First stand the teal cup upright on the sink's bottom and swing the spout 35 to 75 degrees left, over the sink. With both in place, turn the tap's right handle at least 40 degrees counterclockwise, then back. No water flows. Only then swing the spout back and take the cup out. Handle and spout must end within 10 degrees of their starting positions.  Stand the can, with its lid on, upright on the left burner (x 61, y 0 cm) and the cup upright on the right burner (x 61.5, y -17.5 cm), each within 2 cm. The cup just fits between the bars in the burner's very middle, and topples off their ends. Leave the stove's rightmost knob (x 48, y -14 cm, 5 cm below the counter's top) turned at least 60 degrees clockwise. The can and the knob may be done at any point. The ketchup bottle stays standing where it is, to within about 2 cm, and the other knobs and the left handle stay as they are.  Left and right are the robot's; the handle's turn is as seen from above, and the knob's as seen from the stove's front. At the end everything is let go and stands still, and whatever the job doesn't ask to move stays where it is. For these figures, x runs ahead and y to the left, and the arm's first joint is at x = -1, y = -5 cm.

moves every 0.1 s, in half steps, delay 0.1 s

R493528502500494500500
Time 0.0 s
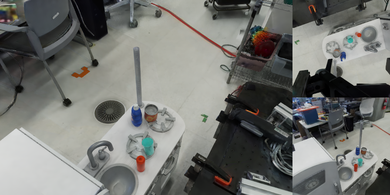C547 R539539361497600497423496437087e638466293

R488558504501486503500
R480584508501480503500
R476598506501478503500
R476602508501476503500
R481574506501480503500
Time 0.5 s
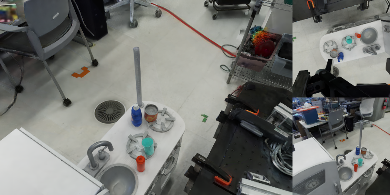C547 R536552362497600498429496430087e636466295

R481572506502480505500
R480574508502480505500
R478584507502478505500
R483568507502482505500
R483572507502480505500
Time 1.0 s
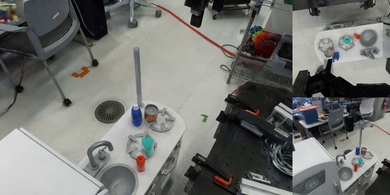C547 R533566363496600498438496422087e631465299

R480576508502478505500
R478586509502476505500
R483570507501482503500
R481574506501482503500
R478576509501480504500
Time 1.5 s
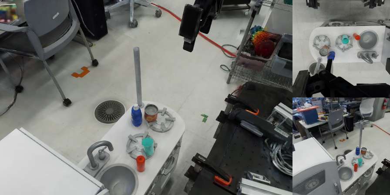C547 R530579364495600499446497416087e625465304

R475586510502476505500
R480570508501482504500
R479574505501482504500
R476576506501480504500
R474586508500478506500
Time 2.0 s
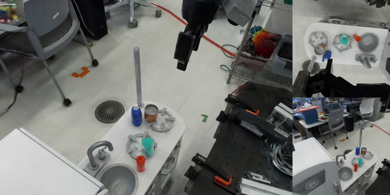C547 R527593366494600500457497410087e616467310

R479570505501482504500
R478574507501482504500
R476578508501480504500
R473586510500478506500
R476568508501484504500
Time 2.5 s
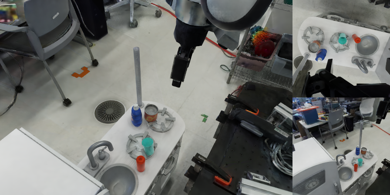C547 R524609366492600499469497405087e605470317

R473574510501482504500
R469576510501480504500
R464584513501478504500
R466568511501482504500
R464574513501482504500
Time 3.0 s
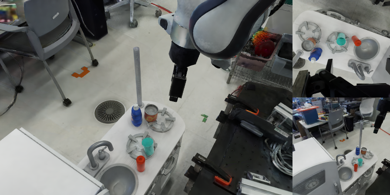C547 R522624367492600499481497402087e595476323

R463580514500480506500
R462588516502478507500
R469572515501484504500
R469578516501484504500
R466580518501482504500
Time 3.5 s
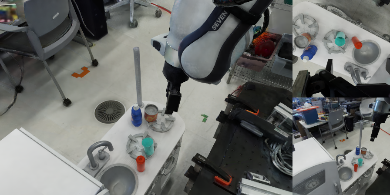C547 R519638368491600499492498400087e585484331

R462588518500480506500
R469572516500484506500
R468578518501486504500
R468582518502484505500
R465590520502482505500
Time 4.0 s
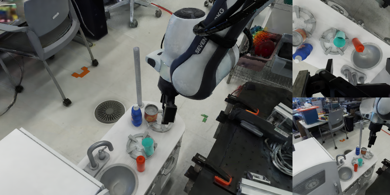C547 R515651369490599498501498400087e577494338

R469574516502486505500
R469580516501488504500
R468584518501488504500
R465592520500486506500
R470576519500490506500
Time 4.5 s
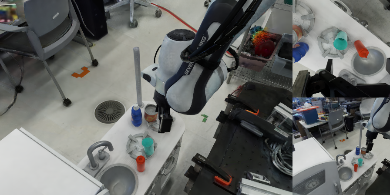C547 R512666370490599498508499400087e571506343

R470580519500490506500
R469584521501492504500
R465592520502492505500
R468576518502492505500
R470582519502494505500
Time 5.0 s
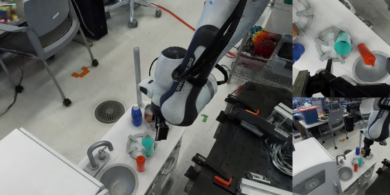C547 R510681371489599497512499401087e567520347

R472588520502494505500
R470594523502494505500
R473578522502496505500
R477574522502496505500
R480566520
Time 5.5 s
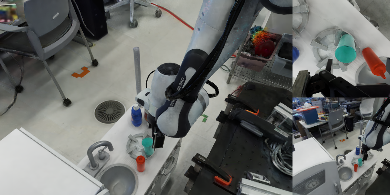C547 R507693372488599497514499401087e564532349

R483560519
R485550518
R486544516
R488536515
R488530515
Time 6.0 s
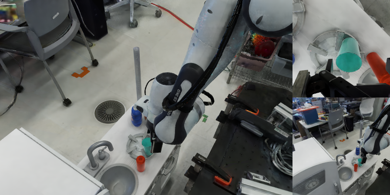C547 R506703373488599497514499401087e563542350

R491528514
R491526514
R491526514
R493524513
R493518513
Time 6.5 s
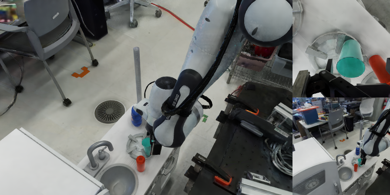C547 R506707373488599497514499401087e563546350

R493512513
R493508513
R493504513
R493504513
R497504509
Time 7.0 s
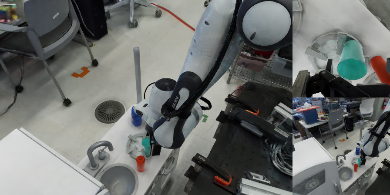C547 R505708374487599497514499401087e563548350

R498504506
hold
hold
hold
hold
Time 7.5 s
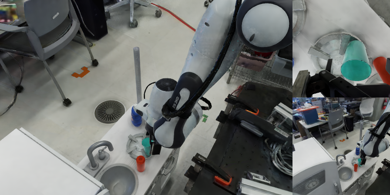C547 R505709375486599498515500401087e563549351

hold
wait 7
R499498502496500494500
R497498501493500491500
R497500503486500485500
R494500504482500479500
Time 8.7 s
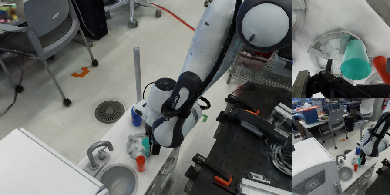C547 R505709375489599496516498401087e563549351

R492500506482502479500
R492500506483502481500
R495504502488502487500
R498508499491504490500
R501510496494504494500
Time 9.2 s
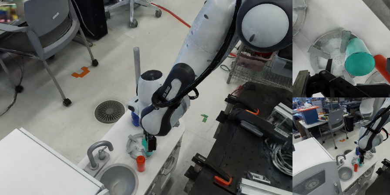C547 R503708376498599489516489402087e563549351

R502510494495504496500
R502508494495504496500
R502506494495504496500
R501504496
hold
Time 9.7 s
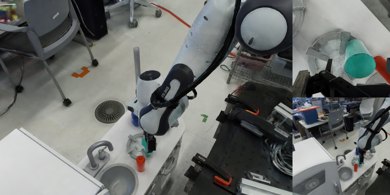C547 R503709376500599487515487402087e563551351

hold
hold
hold
hold
hold
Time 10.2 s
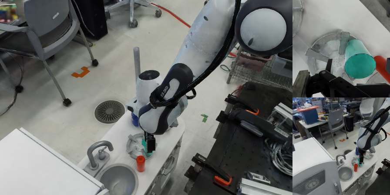C547 R503709376500599486514486402087e564551351

hold
R500498500500498500460
R500498500500498500460
R500498500500498500460
R500498500500498500460
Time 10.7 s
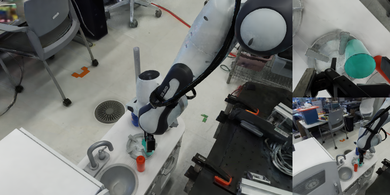C547 R503709375500599486514486402070e564551351

R502498501500498500460
R502498501500498500460
R502498501500498500460
R502498501500498500460
R502498501500498500460
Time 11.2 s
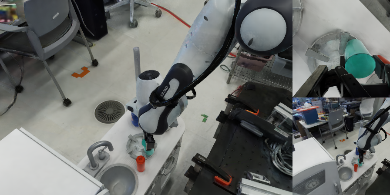C547 R503709375500599486514486402049e564551351

hold
hold
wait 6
R499482502
R497466503
R496444505509500510490
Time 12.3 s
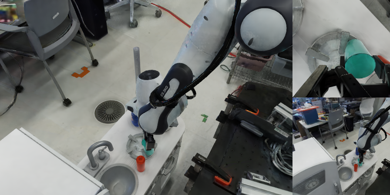C547 R503709376500599486515486402049e564550351

R496424505515500518490
R499416504520502522490
R501416503521502524490
R510436495515500516490
R515458493509500510490
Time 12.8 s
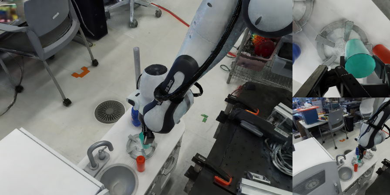C547 R500699378490599494515496401049e564542351

R513474492505500504490
R510482497
R506486500
R504488501
R504490501
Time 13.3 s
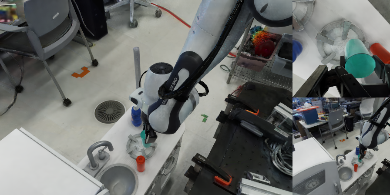C547 R502696377487599496516498401049e564537351

R504494501
R502496501
hold
hold
hold
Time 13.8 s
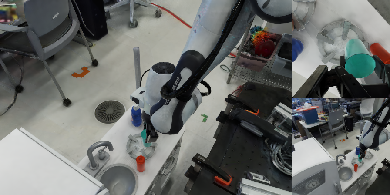C547 R502694376487599497516499401049e564536351

hold
hold
hold
hold
R471502492
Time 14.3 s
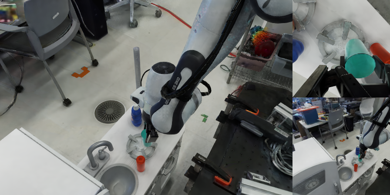C547 R502694377487599497515499401049e564536351

R445502482
R420502469
R404506459
R403512457
R412520449
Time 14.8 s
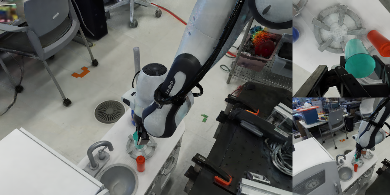C547 R491692371486599498516500401049e560537346

R421524442
R429528436
R443528429
R452526421
R460524416
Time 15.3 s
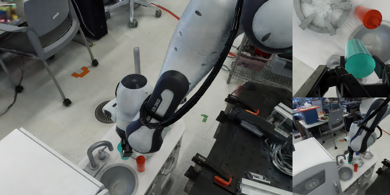C547 R479692357486599498516500401049e555539336

R466538418
R469550419
R475556434
R480580455
R482598474
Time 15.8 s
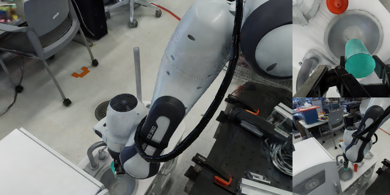C547 R475697341487599497517499401049e551544328

R483592490
R483602500
R482602504
R482594504
R482588502
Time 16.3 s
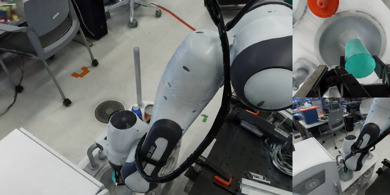C547 R475709340487599497516499401049e551555326

R485580501
R485570499
R486562497
R488554498
R490544499
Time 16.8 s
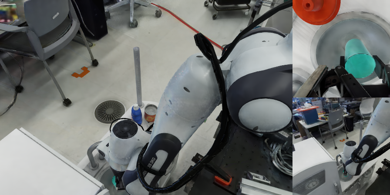C547 R474720341486599498515500401049e552567325

R492540497
R494538498
R495540496
R495540496
R497536497
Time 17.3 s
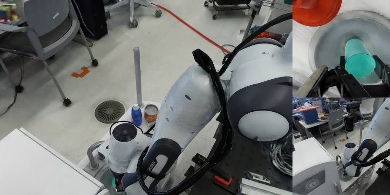C547 R473723341486599498515500401049e554572324

R497530497
R499526497
R499522496
R499520496
R499520496
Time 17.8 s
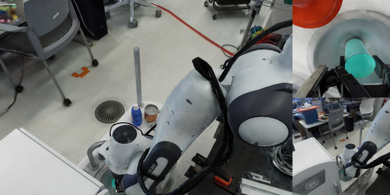C547 R473725341486599498515500401049e555575324

R497516497
R492508499
R494504500
R497502501
R500502500
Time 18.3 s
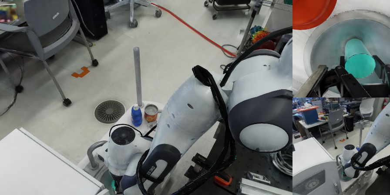C547 R473727340487599497515499401049e555577323

hold
R504502501
R504502501
R504502501
R504502501
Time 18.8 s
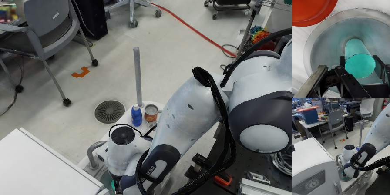C547 R473727340487599497515499401049e555578323

R504502501
R504502501
R504502501
R504502501500500500539
R504502501500500500539
R504502501500500500539
R497498501502500501531
R489488502501500503523
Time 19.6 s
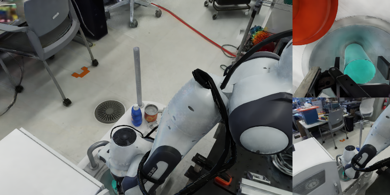C547 R475729340488599497516499401073e556578323

R482484502501500503514
R485486501501500503505
R492490499
R497492497
R501494496
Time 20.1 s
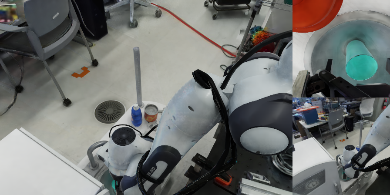C547 R473728341487599498516500401088e556579323

R503496499
R504496499
R504498499
R506498500
R506498500
R506498500
R504472499
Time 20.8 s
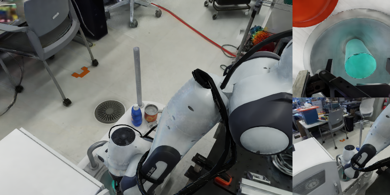C547 R473727340487599498516500401088e555577323

R502444501
R510414514499500502500
R518392528497496503500
R539384557495492509500
R557384578493484513500
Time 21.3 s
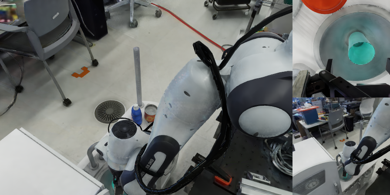C547 R472715345483599499516502401088e554564328

R557390590491480514500
R549396594490478516500
R505416576491482514500
R465434557492486510500
R449458531495490507500
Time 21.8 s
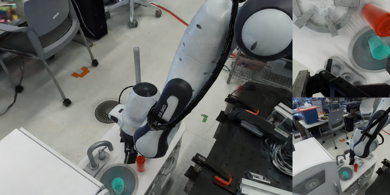C547 R479698365475597495523501403088e559548345

R428478493495492502500
R414492473496492501500
R426502452497494501500
R441508441
R471516432
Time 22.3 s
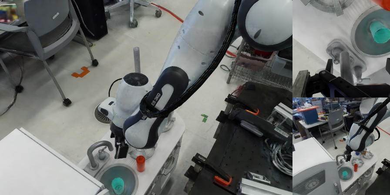C547 R469693359474596493528500404088e559546344

R492518433
R500516434
R505512438
R500506447
R494500457
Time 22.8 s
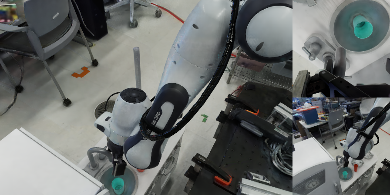C547 R470696345474596491528499404088e555546339

R491496478
R489492494
R496494522506496502500
R502498543511488504500
R510502567519478507500
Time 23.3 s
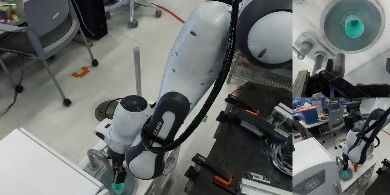C547 R471696343474596493529501404088e554546337

R515506582524468511500
R511510589528462512500
R504514589530460511500
R483520583533460510500
R463528574535460510500
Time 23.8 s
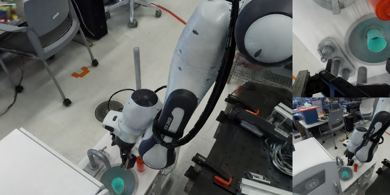C547 R475696359470595504547518413088e555547338

R434538561537460509500
R416544551536462506500
R418542532530470506500
R424546524523476506500
R432550523520480505500
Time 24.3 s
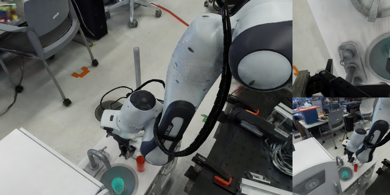C547 R468698368466593515560534428088e554554334

R440550525516482502500
R449548524515486501500
R457546519510488501500
R463544514508490501500
R469542510506492500500
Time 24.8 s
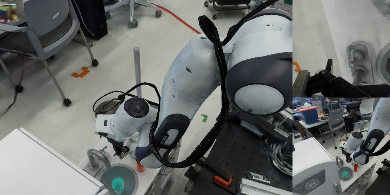C547 R462703371464591519564539434088e554564332

R471540509504494499500
R473540510504494499500
R473538510504494499500
R478532509
R481528506
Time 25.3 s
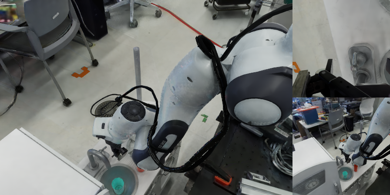C547 R460706372464591520564540435088e555569331

R485522505
R487520506
R488518504
R490518505
R485512505
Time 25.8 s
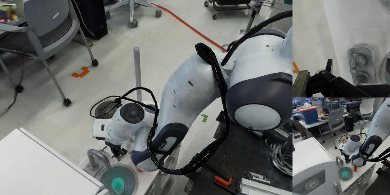C547 R461710371466592520566539436088e556573331

R476498508
R469484510500500506500
R466476511500500506500
R472476507
R484484503
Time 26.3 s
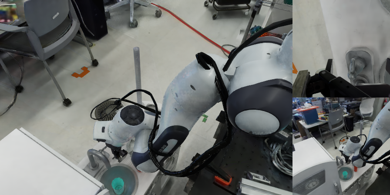C547 R458710373464591520566540436088e558576331

R497494497
R504502495
R506502496
R506502496
R505502498
R505502498
R505500498
R503500497
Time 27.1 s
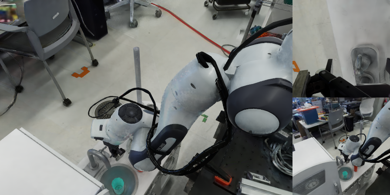C547 R458710373464591520566540436088e558577331

hold
hold
hold
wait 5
R497502501499504502460
R494510504497506501460
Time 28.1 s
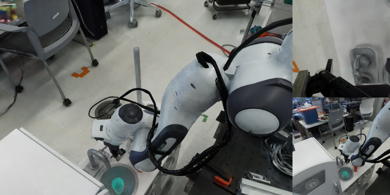C547 R458710372464591520566540436086e558577331

R494510504497506501460
R494510504497506501460
R494510506499506502460
R495508509499506502460
R492506510499506504464
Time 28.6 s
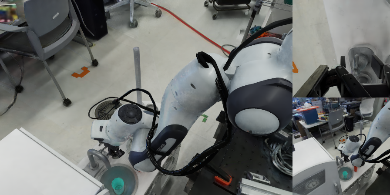C547 R458711372465592519566539435038e558577331

R490504509501504504474
R488500509503494503483
R487498508506486500492
R487496506510478497500
R490496505512472496500
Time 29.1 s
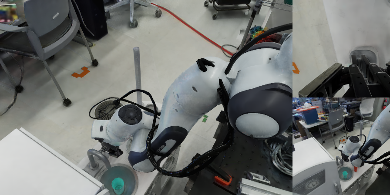C547 R458712373464591520565540436012e559580331

R490494505513468494500
R490492503513466494500
R490490503513466494500
R490490503515466495500
R490490503515466495500
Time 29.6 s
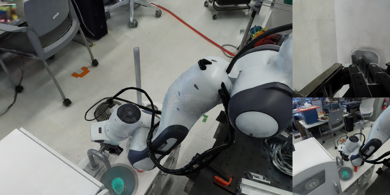C547 R456711374464591520577541451012e561581332

R491490501513466494500
R492490499513466494500
R492490499513468494500
R492490499513466494500
R491490497513466492500
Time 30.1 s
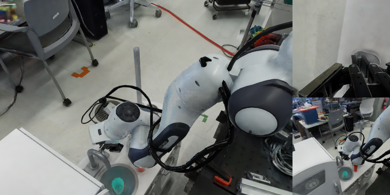C547 R455710374464591520585541468012e561581333

R491490497513466492500
R491490497515466495500
R489490494515466495500
R491490495513466494500
R489490494513466494500
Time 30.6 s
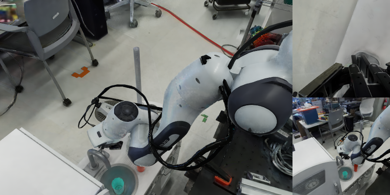C547 R455710375464591521591540485012e561581334

R489490494513464494500
R491492495510472495500
R494494494508482496500
R494496492504488499500
R494496492504490499500
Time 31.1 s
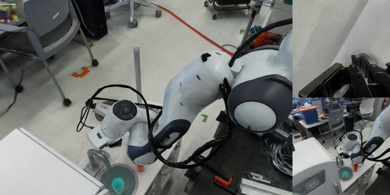C547 R454709375464591521593537498012e562581334

R494496492503490499500
R496496492503490499500
R496496492502494501500
R498496495
R499496497
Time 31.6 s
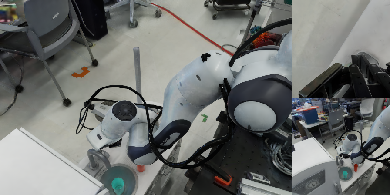C547 R453709374464591521593537502012e562581334

R499496497
R499496497
R499496497
R499496497
R499496497
hold
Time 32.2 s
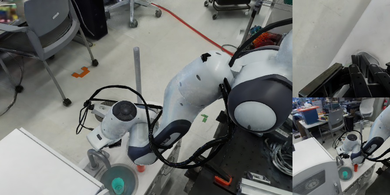C547 R453708374463591521593537503012e562581334

hold
hold
hold
hold
hold
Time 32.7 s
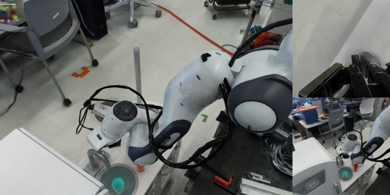C547 R453708374462590520592538503012e562581334

hold
hold
hold
hold
hold
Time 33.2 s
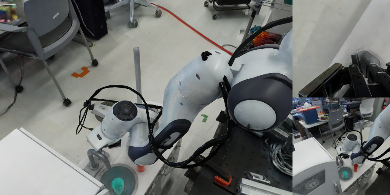C547 R453708373463591520593538502012e561581335

hold
hold
hold
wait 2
R502504501497508501500
R506506500493516502500
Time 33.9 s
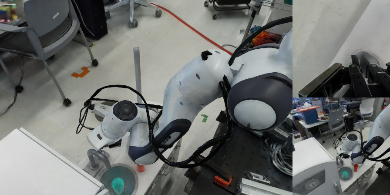C547 R453708374463591520593538501012e561580335

R506506500490522503500
R506508500490524505500
R507508498489526507500
R509510499487528506500
R509512499487528506500
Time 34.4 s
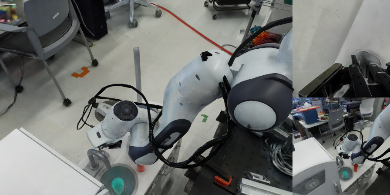C547 R454708374463591521591540488012e561580334

R511512498488528504500
R511514498488528504500
R513516498488528504500
R514516497488528504500
R516518497488528504500
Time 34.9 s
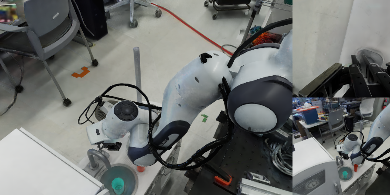C547 R454708374463591521585542469012e561580334

R517518495487528506500
R517520495487528506500
R517522495487528506500
R515522493488528504500
R517522493488528504500
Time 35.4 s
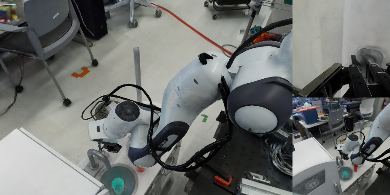C547 R455708374462590521577543453012e560579333

R500500500500500500500
R500500500500500500500
hold
hold
hold
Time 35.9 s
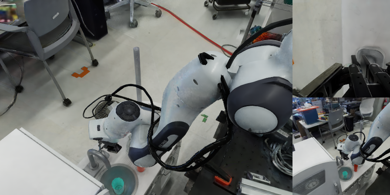C547 R455708375463590521575543449012e560579333

hold
hold
R502494494500496500538
R505486493500498500538
R505486493500498500535
R504488495500500500526
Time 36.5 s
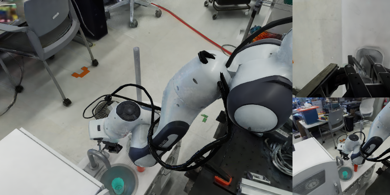C547 R455708374462590521576543451032e559578333

R503496491501492496518
R503502484505484493509
R504508478505476491500
R505512474506474489500
R503512473504476489500
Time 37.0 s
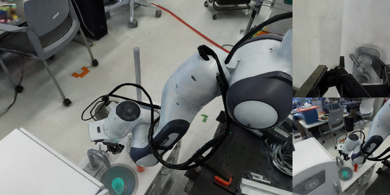C547 R456708372463591520581542460050e559576333

R504510478504478489500
R503510480504480489500
R502510482504480489500
R503508486504482489500
R501506490501488492500
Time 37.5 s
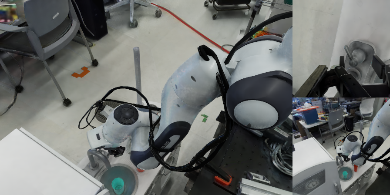C547 R456709369466592519588539472050e558576333

R499502496500494494500
hold
hold
hold
hold
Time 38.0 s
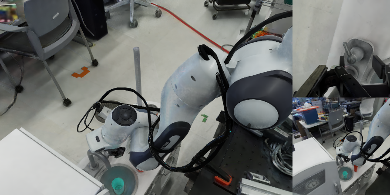C547 R457710367467593518590536476050e558575333

hold
R496500505
R497502508
R498502506
R497504503
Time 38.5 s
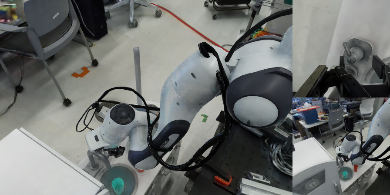C547 R457709368469593518590535475050e558575333

R498504499
R497504497
R499506497
R499506497
R498506499
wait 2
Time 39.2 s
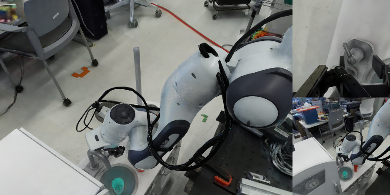C547 R457710368468593518590535475050e559576333

hold
hold
hold
hold
hold
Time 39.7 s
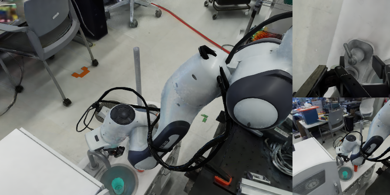C547 R456710368468593518590536475050e559577333

hold
R501504498499504502500
R498510499499506504500
R497514501499506504500
R497516503499506504500
R495514502499506504500
R495512502499506504500
R497508503497506503500
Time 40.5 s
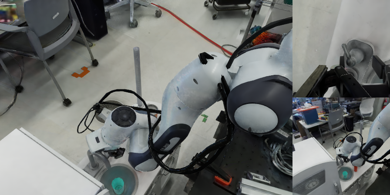C547 R456712368467593518590537475050e560580332

R497506503497506501500
R499504504497506501500
R501502504
R501502503
R503502503
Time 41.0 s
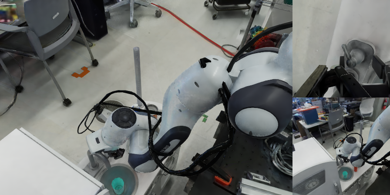C547 R456713368467592518589537474050e561581332

R503502503497508501500
R505504504495512502500
R504504506495516502500
R504502506494518504500
R504502506494518504500
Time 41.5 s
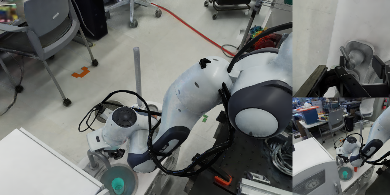C547 R456713368467593517587537467050e561582332

R504502506494518504500
R504502506494518504500
R506502506496520505500
R506504506496520505500e493498489
R507504505496520505500
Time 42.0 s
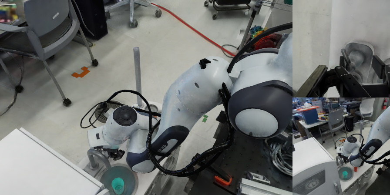C547 R457714369467593517581537455050e561582332

R506502502496518505500
R504502501496516505500
R505500504498518506500
R507502505498518506500
R508500503498518506500
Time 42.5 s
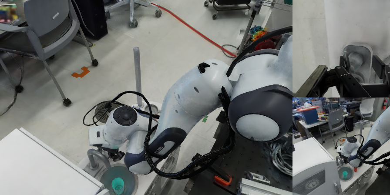C547 R457714369468593517576536446050e560582331

R508500503498518506500
R508498501495518507500
R510498501495518507500
R511496500496518505500
R513496498496518505500
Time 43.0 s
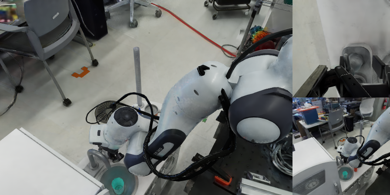C547 R458715369468593517569535437050e560582330

R512494496496520505500
R512494496496520505500
R512492496499514504500
R511492498499508502500
R511492498
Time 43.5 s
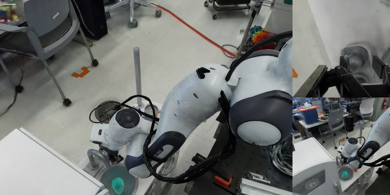C547 R458715369467593517561535429050e560582329

R511492498
R511492498
R515494499
R520500499
R525510496500500494500
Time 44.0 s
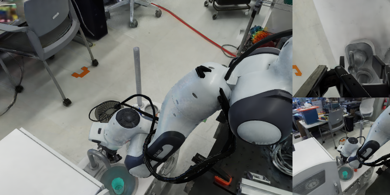C547 R456712369465592518559537428050e559581329

R525516494500500494500
R520516492
R511512493
R504506495
hold
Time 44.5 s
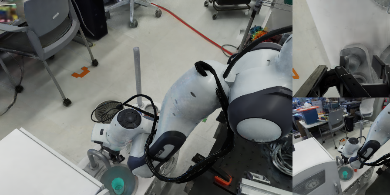C547 R460714368467593518560535428050e558578329

hold
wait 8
R492494512499502502500
R484486522501504504500
R480482531500506506500
R481482536500508506500
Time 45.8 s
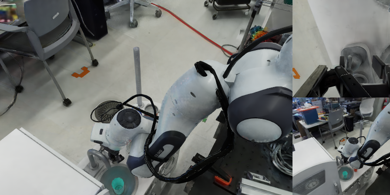C547 R458713369466592519559536428050e558578329

R486486533498506506500
R489490530499504504500
R491494526
R490496522499502504500
R491498518
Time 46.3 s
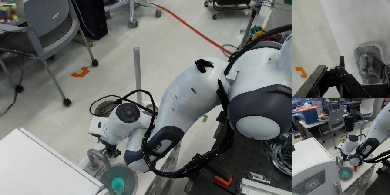C547 R456709374464591521556539426050e558578330

R493500514500498500500
R493502513501492498500
R493502513503488497500
R496504511504484495500
R496506511503486497500
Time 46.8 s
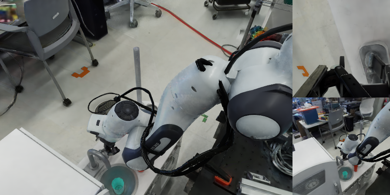C547 R454708375463591521557540429050e559579330

R499506510501490498500
R499508510501492498500
R499508508
R499508508
R499508508
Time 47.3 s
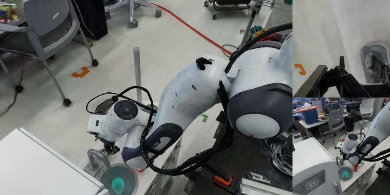C547 R454708375463591521560540431050e559579331

R499506508
R499504504
hold
R497500497
R498498495
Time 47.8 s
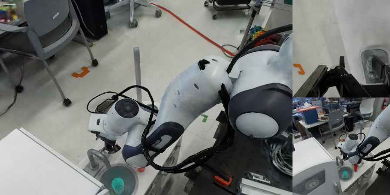C547 R454709377463591520561540432050e560581332

R499498497
hold
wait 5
R499498497500500500537
R501498498500502500537
R500498500500502500535
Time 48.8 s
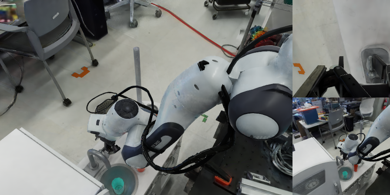C547 R454709376463591520561540432062e560581332

R502498501500502500525
R501498503500502500517
R501498503500502500508
hold
hold
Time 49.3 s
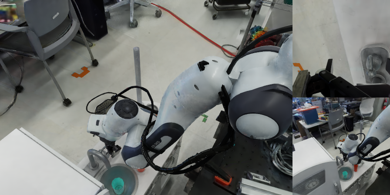C547 R454709376463591520561540432087e560581332

hold
hold
hold
hold
hold
hold
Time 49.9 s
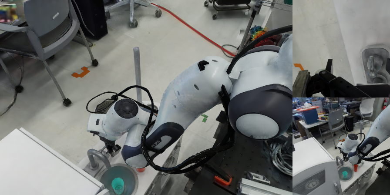C547 R454708377463591520561540432087e560579332

hold
R514478490498502499500
R525456483496504499500
R541446468486512497500
R557442454477522494500
R568448441469530493500
R571454427462534493500
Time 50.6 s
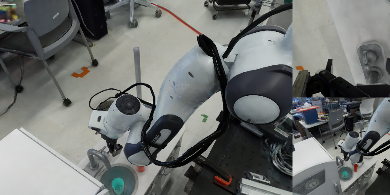C547 R459702374466592518554534423087e556567333

R571460421460534494500
R569462420457534495500
R562464420459536496500
R556462420459536496500
R520466414465530496500
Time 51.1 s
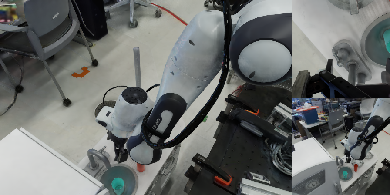C547 R470699363473596504536515408087e555552337

R489470407471524498500
R476478424479516499500
R450486444487508500500
R431492462492502499500
R427494503
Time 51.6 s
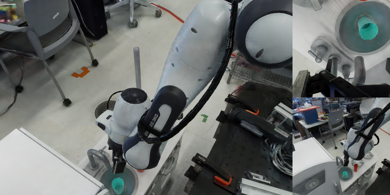C547 R469695350474596495524501403087e555547338

R426498540
R451506565
R476514580
R492520582499496504500
R494520581498490506500
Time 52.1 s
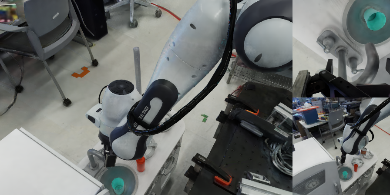C547 R464693358476597494522500403087e555549339

R487516572498480506500
R475512570497474508500
R466510564499476508500
R461510561499478508500
R461510550499484508500
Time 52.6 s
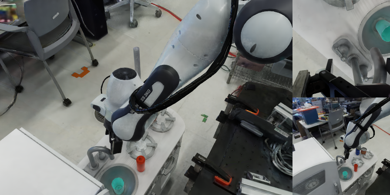C547 R466694367478597491532498405087e559551344

R464512542499490508500
R468512531499492508500
R474512525500494506500
R478510520500494506500
R481510517500496506500
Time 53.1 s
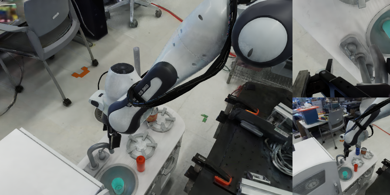C547 R464694371477597490535499406087e560555346

R497490514500496506500
R512470513500496506500
R539450522
R561432530501498504500
R576432542501500503500
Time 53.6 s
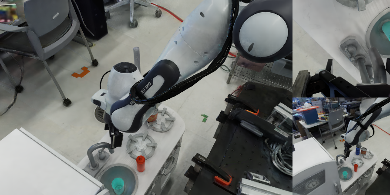C547 R466693373477597490535498406087e562553348

R584438549501502503500
R587448552
R564460536503500503500
R559468538503502503500
R557472544503502503500
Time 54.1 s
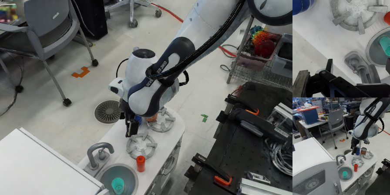C547 R482688382478597490532497405087e568542356

R561474556503504503500
R546476548505502504500
R544482560505504504500
R542488566505504504500
R545494577506506502500
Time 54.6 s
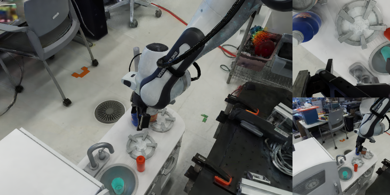C547 R492688389479597490528496404087e573539361

R532494565506504502500
R530502570506506502500
R526510575506506502500
R529518587506508502500
R516516574506506502500
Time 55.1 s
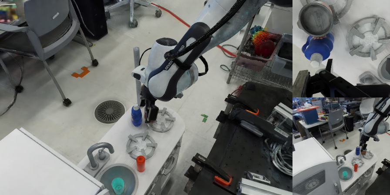C547 R501689401480598493522497402087e577540365

R517524578504506501500
R513528577504506501500
R510530578504506501500
R509528575504506501500
R502522560
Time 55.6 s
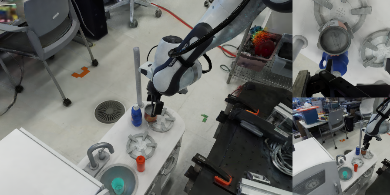C547 R506693410481598495517498401087e580544367

R495524549
R490526539
R490526535
R490526533
R490524533
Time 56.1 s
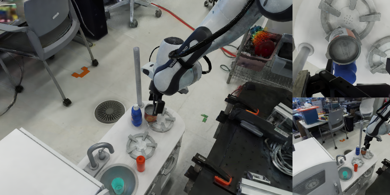C547 R508697414481598495515498401087e581549368

R492522533
R492520535503500503500
R492518533
R491512531
R492508529
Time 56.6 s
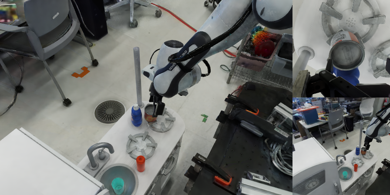C547 R509701415481598495515498401087e581553367

R490504528
R491502526
R491500526
R491500524
R493500521
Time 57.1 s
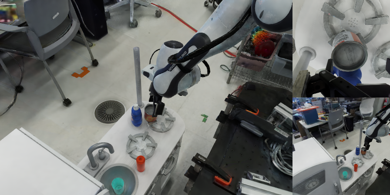C547 R508701416481598496515499401087e581554367

R495502513
R495502507
hold
hold
R498498495
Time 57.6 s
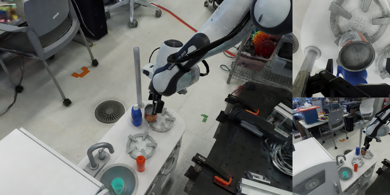C547 R508702419480598497515500401087e581556367

R498498495
R498498495
R499498496
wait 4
R501514498
R500528500
R500538500
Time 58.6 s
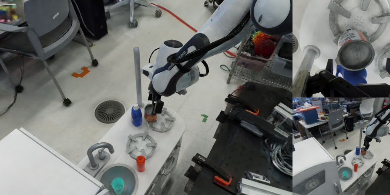C547 R508702418480598496515499401087e581557367

R496534505
R493532508
R490528509
R490524509
R490524509
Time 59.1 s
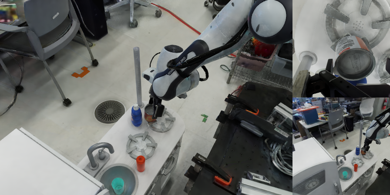C547 R508707418480598495515498401087e581562367

R490524509
R488524509
R489522507
R489516507
R489512507
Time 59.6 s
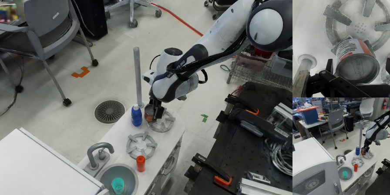C547 R508711418480598495515498401087e582565366

R490506505
R490504505
R492504506
R492504506
R494504504
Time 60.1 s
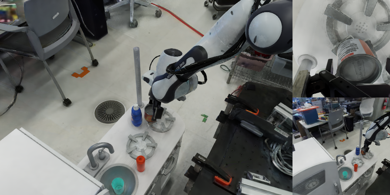C547 R507711419479598496515499401087e582567365

R497504503
hold
hold
R503500503
R504500501
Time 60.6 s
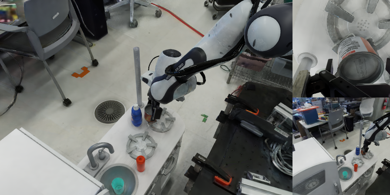C547 R506712419479598496515499401087e581568365

R504498501
hold
hold
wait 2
R501498498500502500460
R500498500500502500460
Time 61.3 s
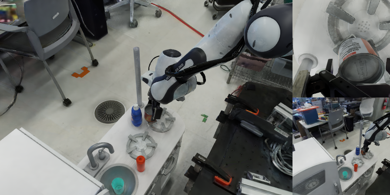C547 R507712419480598496515499401084e581568365

R500498500500502500460
R500498500500500500460
R500498500501500498460
R500498500501500498460
R500498500500500500460
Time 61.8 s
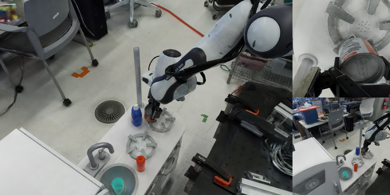C547 R507712419480598496515500401066e581568365

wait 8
R503484499
R503472499
R503456499
R504442495
R507434492
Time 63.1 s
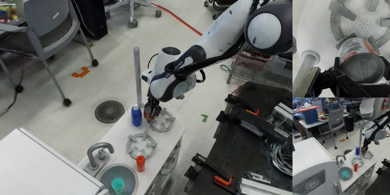C547 R506708420480598497515500401066e581564365

R510432491
R512450490
R513468488
R513486488
R511496487
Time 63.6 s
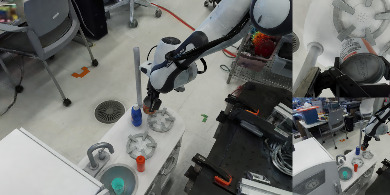C547 R506699420480598496515499401066e581556367

R508498490
R505498493
R503496497
R503496499
R500496500
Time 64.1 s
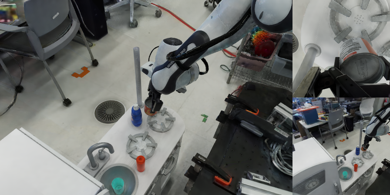C547 R507699419480598496515499401066e581554367

hold
hold
hold
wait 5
R504502476
R510502453
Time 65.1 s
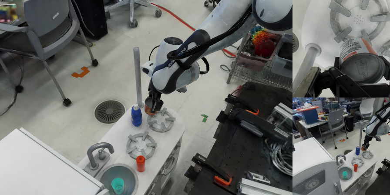C547 R507699419480598496515499401066e581553368

R518502426
R520496407
R521492412
R509486410
R498484410
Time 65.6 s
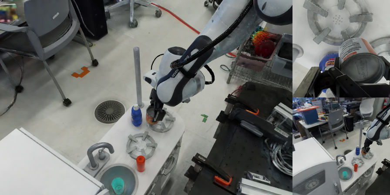C547 R509701404478597496516499401066e579549366

R493486423
R479488429502502494490
R466490435502502494490
R468492453504502495490
R459500455504502495490
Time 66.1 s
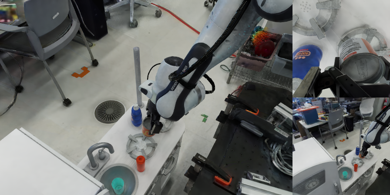C547 R504700389478597494516498401066e574545363

R458508464504504495490
R464510476504504495490
R471526492506504496490
R479538505505504498490
R485548512
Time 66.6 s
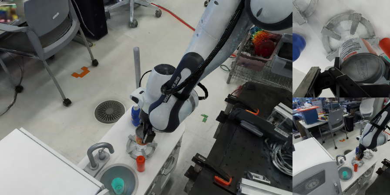C547 R497700380479598494516498401066e568545357

R488546517
R490538517
R489528519
R488530517
R488534517
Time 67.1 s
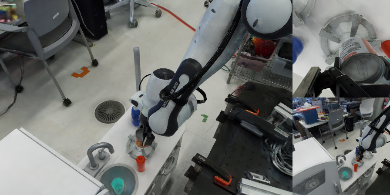C547 R497704380480598495516498401066e568549356

R488538515
R489540513
R489540513
R488540515
R488538515
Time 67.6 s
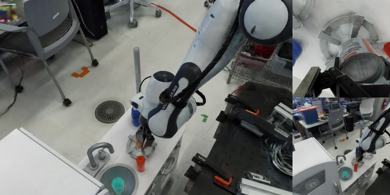C547 R497707380480598495515498401066e568552356

R488534515
R488528515
R489522513
R489520513
R491518514
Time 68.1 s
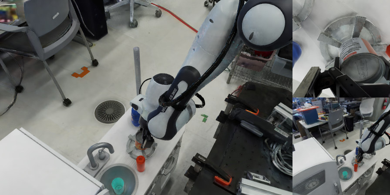C547 R497709380479598495515498401066e568555356

R492516512
R492512510
R494506506
R498500506
R501498503
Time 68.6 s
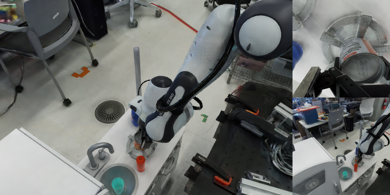C547 R495712382480598497514500401066e566558354

R504496501
R504496499
R503496497
R503496497
R503496497
R503496499
R503496499
R503496499
R503496499498498499522
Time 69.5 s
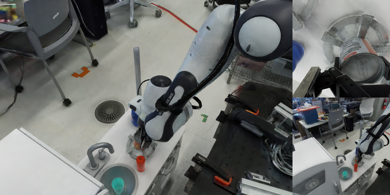C547 R495712382480598497514500401066e566558354

R503496499498498499522
R503496499500498500522
R501496498500500500515
R501496498500500500507
R501496496
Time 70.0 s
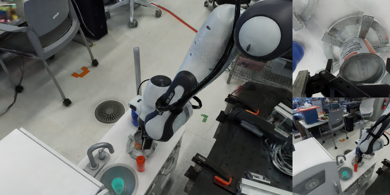C547 R496712382480598497515500401088e566558354

R501498496
R501498496
R501498496
hold
hold
hold
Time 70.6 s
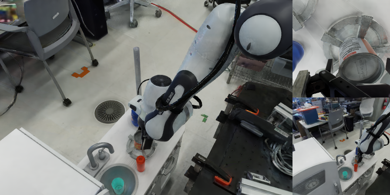C547 R496712382480598496515499401087e566557354

hold
hold
R498474499
R498448499
R494418492
R490398481500504500500
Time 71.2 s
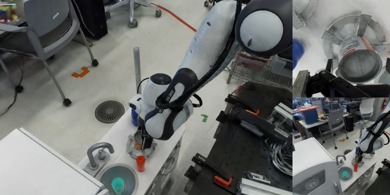C547 R495707382480598496516500401087e566553353

R483416453499508497500
R474442429499512496500
R470468411500514494500
R478488431502512494500
R477496439504512495500
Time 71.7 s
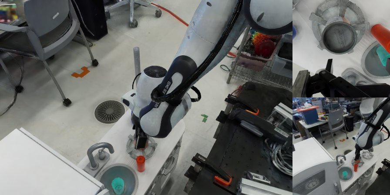C547 R490696372481598495512497401087e562542349

R473496446506514496500
R468496442506516496500
R471494458508512496500
R467496450508512496500
R464498445506512496500
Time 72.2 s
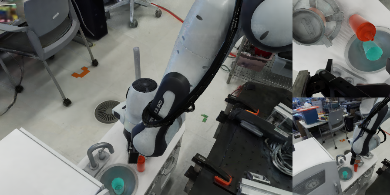C547 R485696358484599496506497400087e556540339

R459502436506514496500
R466502454505512498500
R464526459505510498500
R460548469503510497500
R456570469503508497500
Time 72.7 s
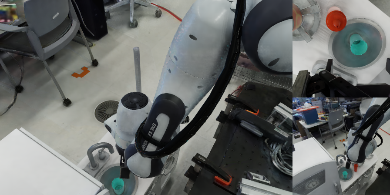C547 R481696345486599498501498400087e551542328

R455596478504506499500
R457614485504506501500
R458620492506504502500
R464614500506504502500
R466600505505502504500
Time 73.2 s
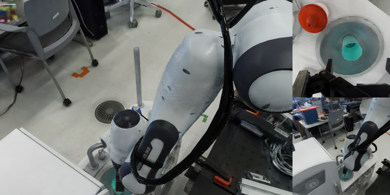C547 R478710340488599498499498400087e550554323

R468584506
R470566506
R472556507
R475550506
R479546505
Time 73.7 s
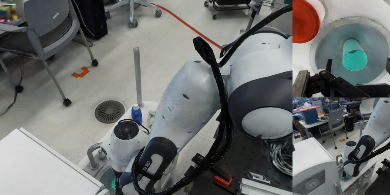C547 R476719340487599498498498400087e551566322

R481544506
R483542505
R485542505
R486540503
R486534503
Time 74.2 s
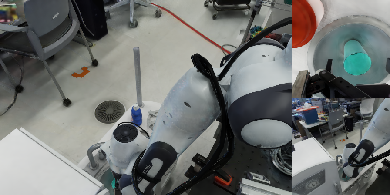C547 R475723340487599498498498400087e552571321

R486528503
R488522504
R489520502
R490518503
R490518503
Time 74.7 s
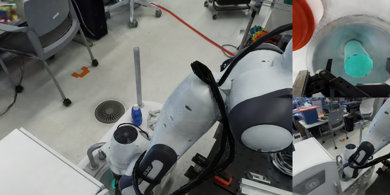C547 R475725340487599498498498400087e553574321

R487516502
R482508504
R479498505
R483492507
R489492507
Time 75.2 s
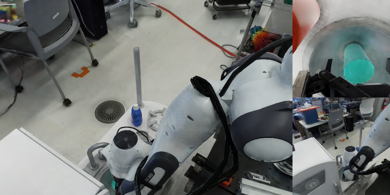C547 R474728340486599500498500400087e554577319

R497494503
hold
R506500500
R506500500
R506500500
R504500499
R504498499
R504498499
R504498499
R504498499
hold
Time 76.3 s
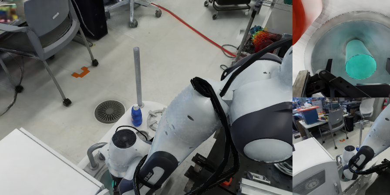C547 R473727341486599500498500400087e554578319

hold
R498496499
R498496499
R498496499
R497494497500500500460
R497494497500500500460
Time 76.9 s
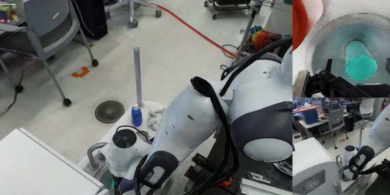C547 R474727341487599500498500400086e554577319

R499494496500502500460
R499496496498502499460
R499498496498500499460
R499498496500500500460
R501482496500500500460
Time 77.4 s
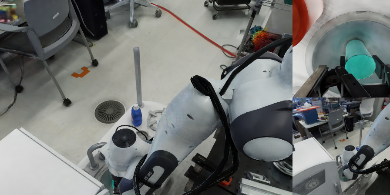C547 R473727341486599500498500400048e554576319

R501466496500500500460
R499438497500500500460
R499414497
R501394498
R505384498
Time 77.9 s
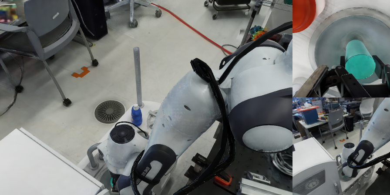C547 R472718341486599500497500400048e551567320

R511386498
R514392497
R517424495
R516456497
R513482498
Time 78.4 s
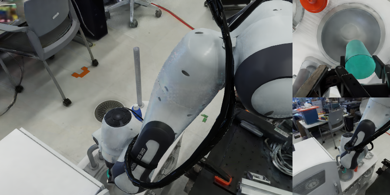C547 R472702340487599500497499400048e549550321

R508496501
hold
R495500502
R492498504
R492498504
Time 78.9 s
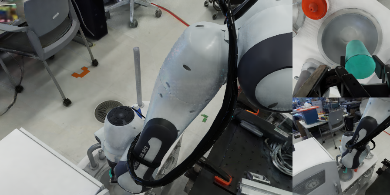C547 R474701340487599500497500400048e549547321

R495498502
R496500501
hold
hold
R502472505
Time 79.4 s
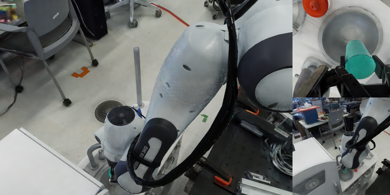C547 R474700340487599500498500400048e549546321

R505444510
R527418537
R552402563
R575398586
R590400598
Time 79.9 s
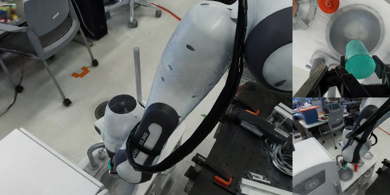C547 R476689348485599501498501400048e551537325

R589420591497498497490
R581438578497496497490
R569454567496494499490
R562472565498492499490
R557484567498490499490
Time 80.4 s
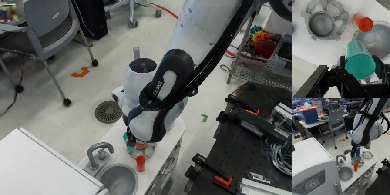C547 R488679365486599500498500400048e558524336

R554490575498490499490
R537494551500492500490
R536496553500492500490
R536496555498490499490
R540496567498490499490
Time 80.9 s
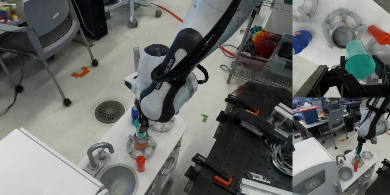C547 R497677379486599500503500400048e564522346

R532496554498492499490
R536496560499492497490
R537496564499492497490
R540498572497490497490
R529498555497492497490
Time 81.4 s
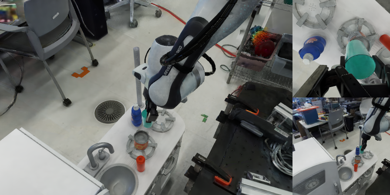C547 R504677389485599500507501400048e569522352

R530500564497492497490
R531502568497492497490
R534506578497492497490
R525506560497494497490
R525524562497494497490
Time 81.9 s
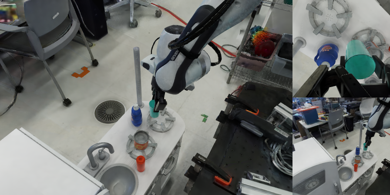C547 R512676403486599499512501401048e576523359

R525542562496494499490
R526558569496494499490e532570547
R524580568
R522594563
R513594552
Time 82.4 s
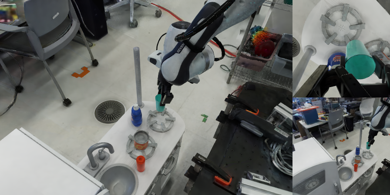C547 R519682413486599498514500401048e580529365

R501592534
R492582523
R488572515
R489556513
R493548514
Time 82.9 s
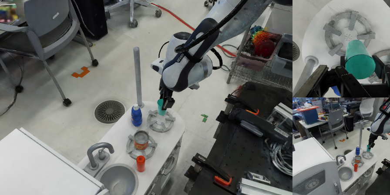C547 R520694416486599498514500401048e581540368

R495544515
R495542513
R497542509
R499540510
R499540508
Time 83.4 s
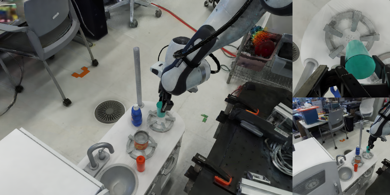C547 R519698416485599498514500401048e581545368

R499538508
R499532508
R499528508
R497522508
R497520508
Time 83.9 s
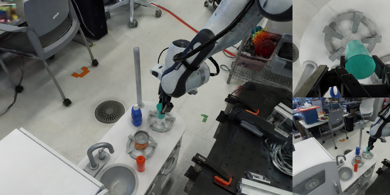C547 R519700417485599498514500401048e581548368

R500520506
R500520506
R500518506
R499512508
R500506506
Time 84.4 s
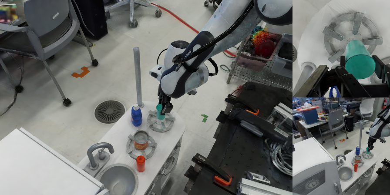C547 R519702417486599497516499401048e581550368

R499502504
hold
R502496501
R503496499
R503496499
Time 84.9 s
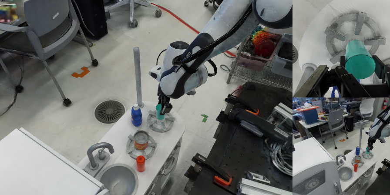C547 R519703418486599497515499401048e581551368

R503496497
R503496497
R503496497
R503496497
R503496497
R503504499
R504512499
R504518499
R504522501
R502528501
R499530504
R495526507
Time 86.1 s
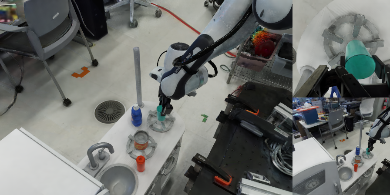C547 R520704417487599497515498401048e581552368

R495526509
R494526511
R492522510
R493520508
R494520506
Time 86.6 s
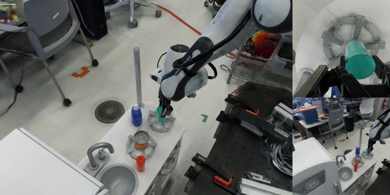C547 R520706417487599497514498401048e581554368

R496520505
R497518503
R497516503
R495514502
R495510502
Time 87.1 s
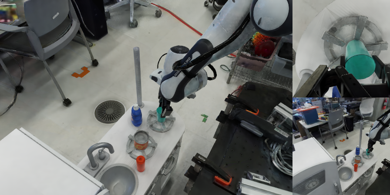C547 R520708417487599497514499401048e581556368

R495504502
R496500501
hold
hold
hold
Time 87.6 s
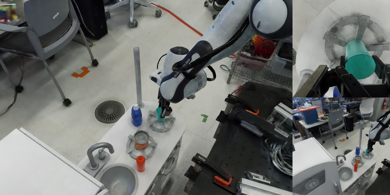C547 R519709418487599497514499401048e581557367

hold
hold
hold
R501500498500500500518
R501500498500500500518
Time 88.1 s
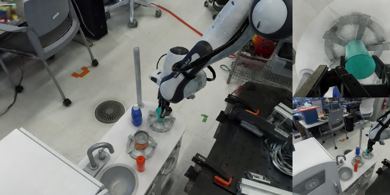C547 R519709418487599497515499401048e581557367

R503500499500500500518
R502498501500500500512
R501496504
R500494506
R500494506
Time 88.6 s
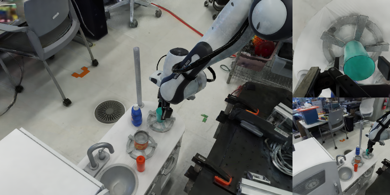C547 R519709417487599497515499401066e581558367

R501494504
R501496503
R501496503
R502496501
R502496501
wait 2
R502474501
R502450501
R509424486
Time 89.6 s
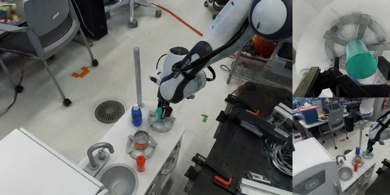C547 R519708418486599498515500401066e581556367

R520408469
R528422457
R532440452
R531462454
R529476460
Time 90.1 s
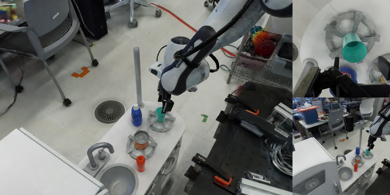C547 R520696415487599497517499401066e581544368

R525482464
R522484469
R518482473
R515482476
R510484483
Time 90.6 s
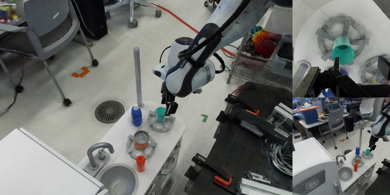C547 R523695411487599497517499401066e582540368

R507486486
R506488489
R505490491
R505492493
R503492492
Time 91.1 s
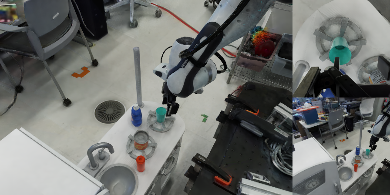C547 R524694410487599497517499401066e582538368

R503492492
R502494494
R499496497
R498498499
hold
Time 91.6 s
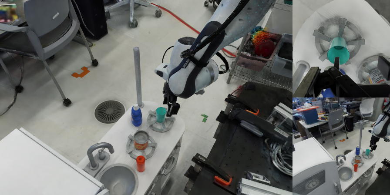C547 R524693409487599497515499401066e582537368

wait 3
R497504497500502500500e496504499
R496512488498508499500e488508492
R495524473497514497500e474514482
R494540457495524496500e456522469
R492554444496532494500e439532457
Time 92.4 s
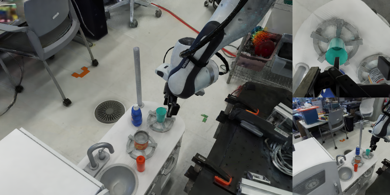C547 R524694406487599495508496400066e579537366

R497566437499538491500e425542443
R502574435502540488500e418550432
R511576438505544487500e415554423
R518574445507548487500e418556415
R525568454511548487500e423556413
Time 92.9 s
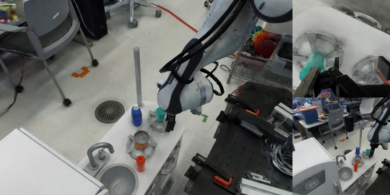C547 R526705393492600496479494402066e568542356

R528560463513546488500e432556412
R527552471515542488500e439554415
R526544480516538491500e448550420
R521536488517532493500e458548428
R515530495515526495500e468544440
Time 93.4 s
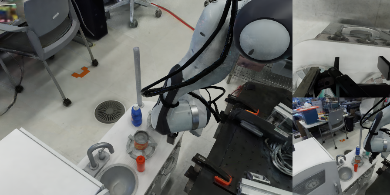C547 R533712385499600503452502412066e558547343

R506526502511516498500e478538456
R497520508509508499500e487532472
R492518512506504500500
R487516512
R488516510
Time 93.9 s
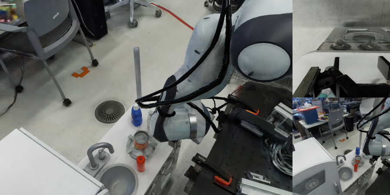C547 R536713384501600507446507416066e555550337

R487518508
R486518503
R490514503
R494510500
R497504501
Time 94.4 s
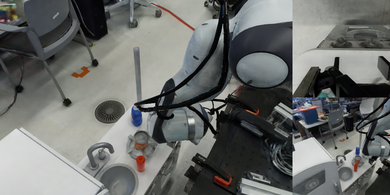C547 R534714385501600509446508416066e554552336

hold
R501496503
R502496501
R501496498
R501496496
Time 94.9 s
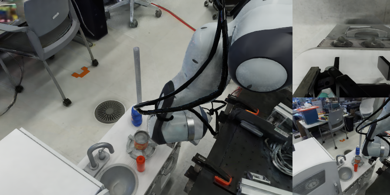C547 R534715386501600509446508416066e554553336

R501496496
R501496496
R501496496
R501496496
R510512489497500501460
R519526481497500501460
R528544482498500499460
R532556488500498500460
R530564500504496501460
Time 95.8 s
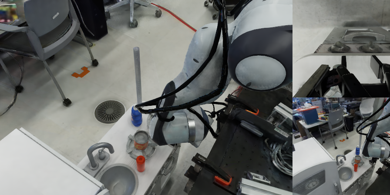C547 R537718383502600507444507417035e555555337

R520570509504494501464
R508556513506494502474
R500554517506494502483
R495550513505494504492
R493542513506494502500
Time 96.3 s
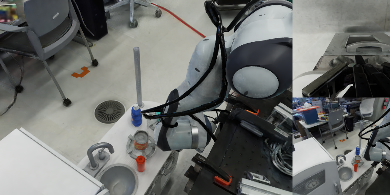C547 R541726382502600507444507417000e557562339

R496542511504494501500
R496538511504494501500
R496538511504496501500
R498536512504496501500
R499536510
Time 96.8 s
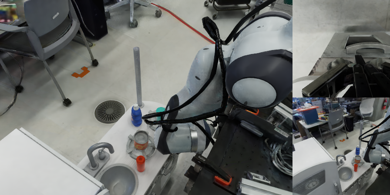C547 R540731382501600507445507417000e558568339

R499534510
R499532510
R499526510
R499520510
R499516508
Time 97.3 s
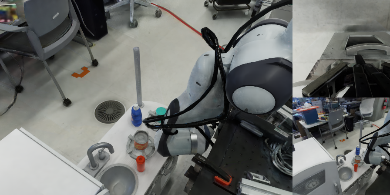C547 R540734383501600508445507417000e559571338

R499514508
R501512504
R501510503
R500506500
hold
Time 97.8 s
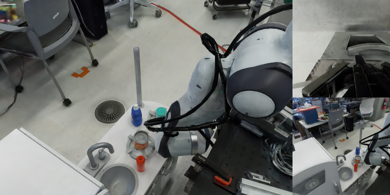C547 R540736384501600508446507416000e560573338

hold
hold
hold
hold
hold
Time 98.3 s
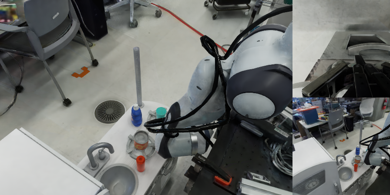C547 R540736384500600509446508416000e560574338

R503498499
R503498499
R503498499
R503498499
R503498497
R503498503
R506498508
R508498513
R509498516
R507496515
R505494515
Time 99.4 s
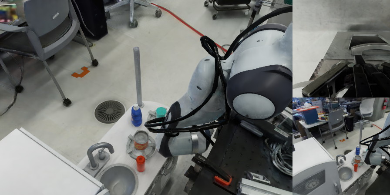C547 R541736386501600509446509416000e560573338

R503492514
R504488518
R506486524
R509486529
R512486532
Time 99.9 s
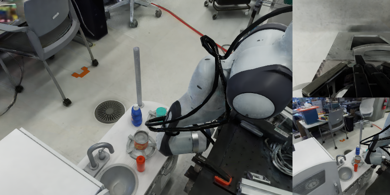C547 R542736386502600509446508416000e560573338

R514484537
R513484536
R508486531
R504486525
R501488520
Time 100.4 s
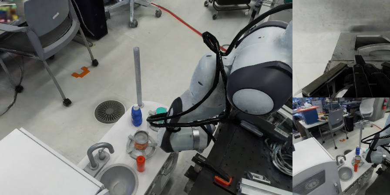C547 R544736389502600509445508417000e561573340

R502486507
R505482498
R502470494
R501458492
R496446488e498438529
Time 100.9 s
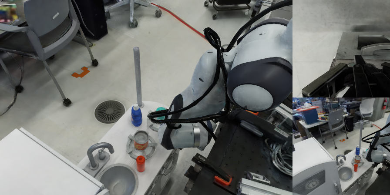C547 R544734391502600509446508416000e561571342

R493440485
R485434476
R480432467
R472428465
R466428464
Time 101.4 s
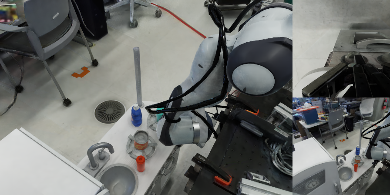C547 R541727389500600508446507416000e560564343

R461428471
R452426479
R471442485
R491462488
R505478491
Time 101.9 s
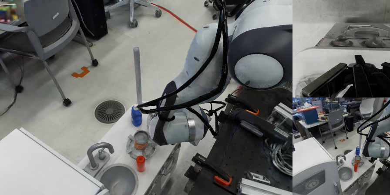C547 R532716386499600509447508415000e556555339

R513488494
R512490496
R508490494
R503490492
R500490494
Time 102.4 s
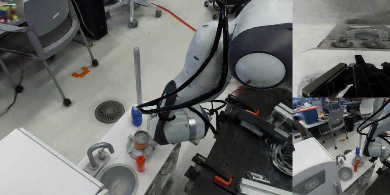C547 R534716386501600509447508416000e555553338

R498492495
R499496497
hold
hold
hold
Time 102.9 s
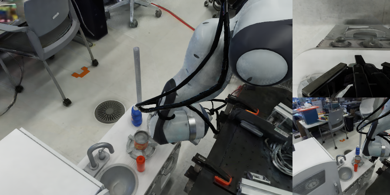C547 R534714385501600508446508416000e555551337

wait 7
R499480502500498500540
R497456501500498500540
R498422499500498500540
R499394497500498500540
R499366496498498499540
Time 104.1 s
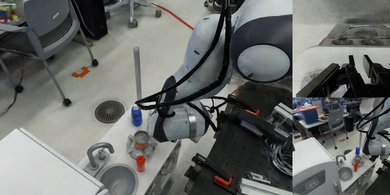C547 R533709386501600510446508417029e555546336

R498350493498498499540
R498356493496498499540
R496370492496500499540
R502410488496500499532
R507448487498502499523
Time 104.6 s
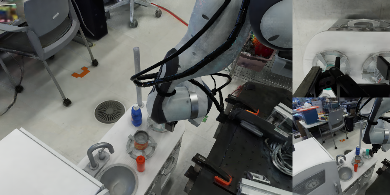C547 R531686388500600509446508416072e555529332

R511476487498500499515
R512492491499500497506
R508496494
R501494496
R499494497
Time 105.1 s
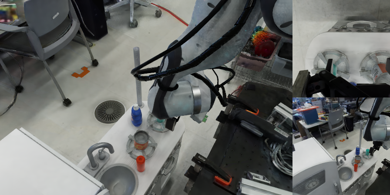C547 R532684387501600509446508416087e555524330

R498494499
R498494499
R500496500
hold
hold
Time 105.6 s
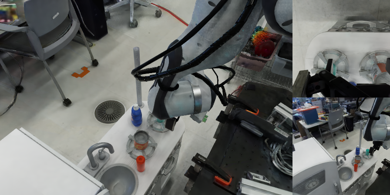C547 R532684386501600509446508416087e555524330

hold
hold
hold
hold
hold
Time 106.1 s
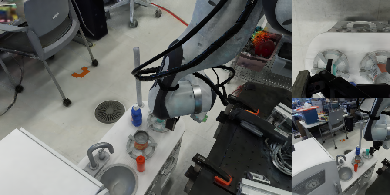C547 R532683386501600509446508416087e555523330

hold
hold
hold
hold
hold
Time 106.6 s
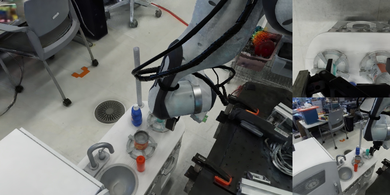C547 R532683386501600509446508416087e555523330

hold
hold
hold
hold
hold
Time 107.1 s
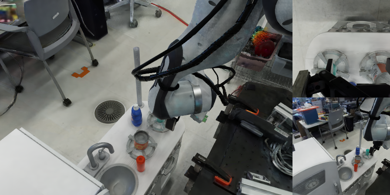C547 R532683386501600509446508416087e555523330

done
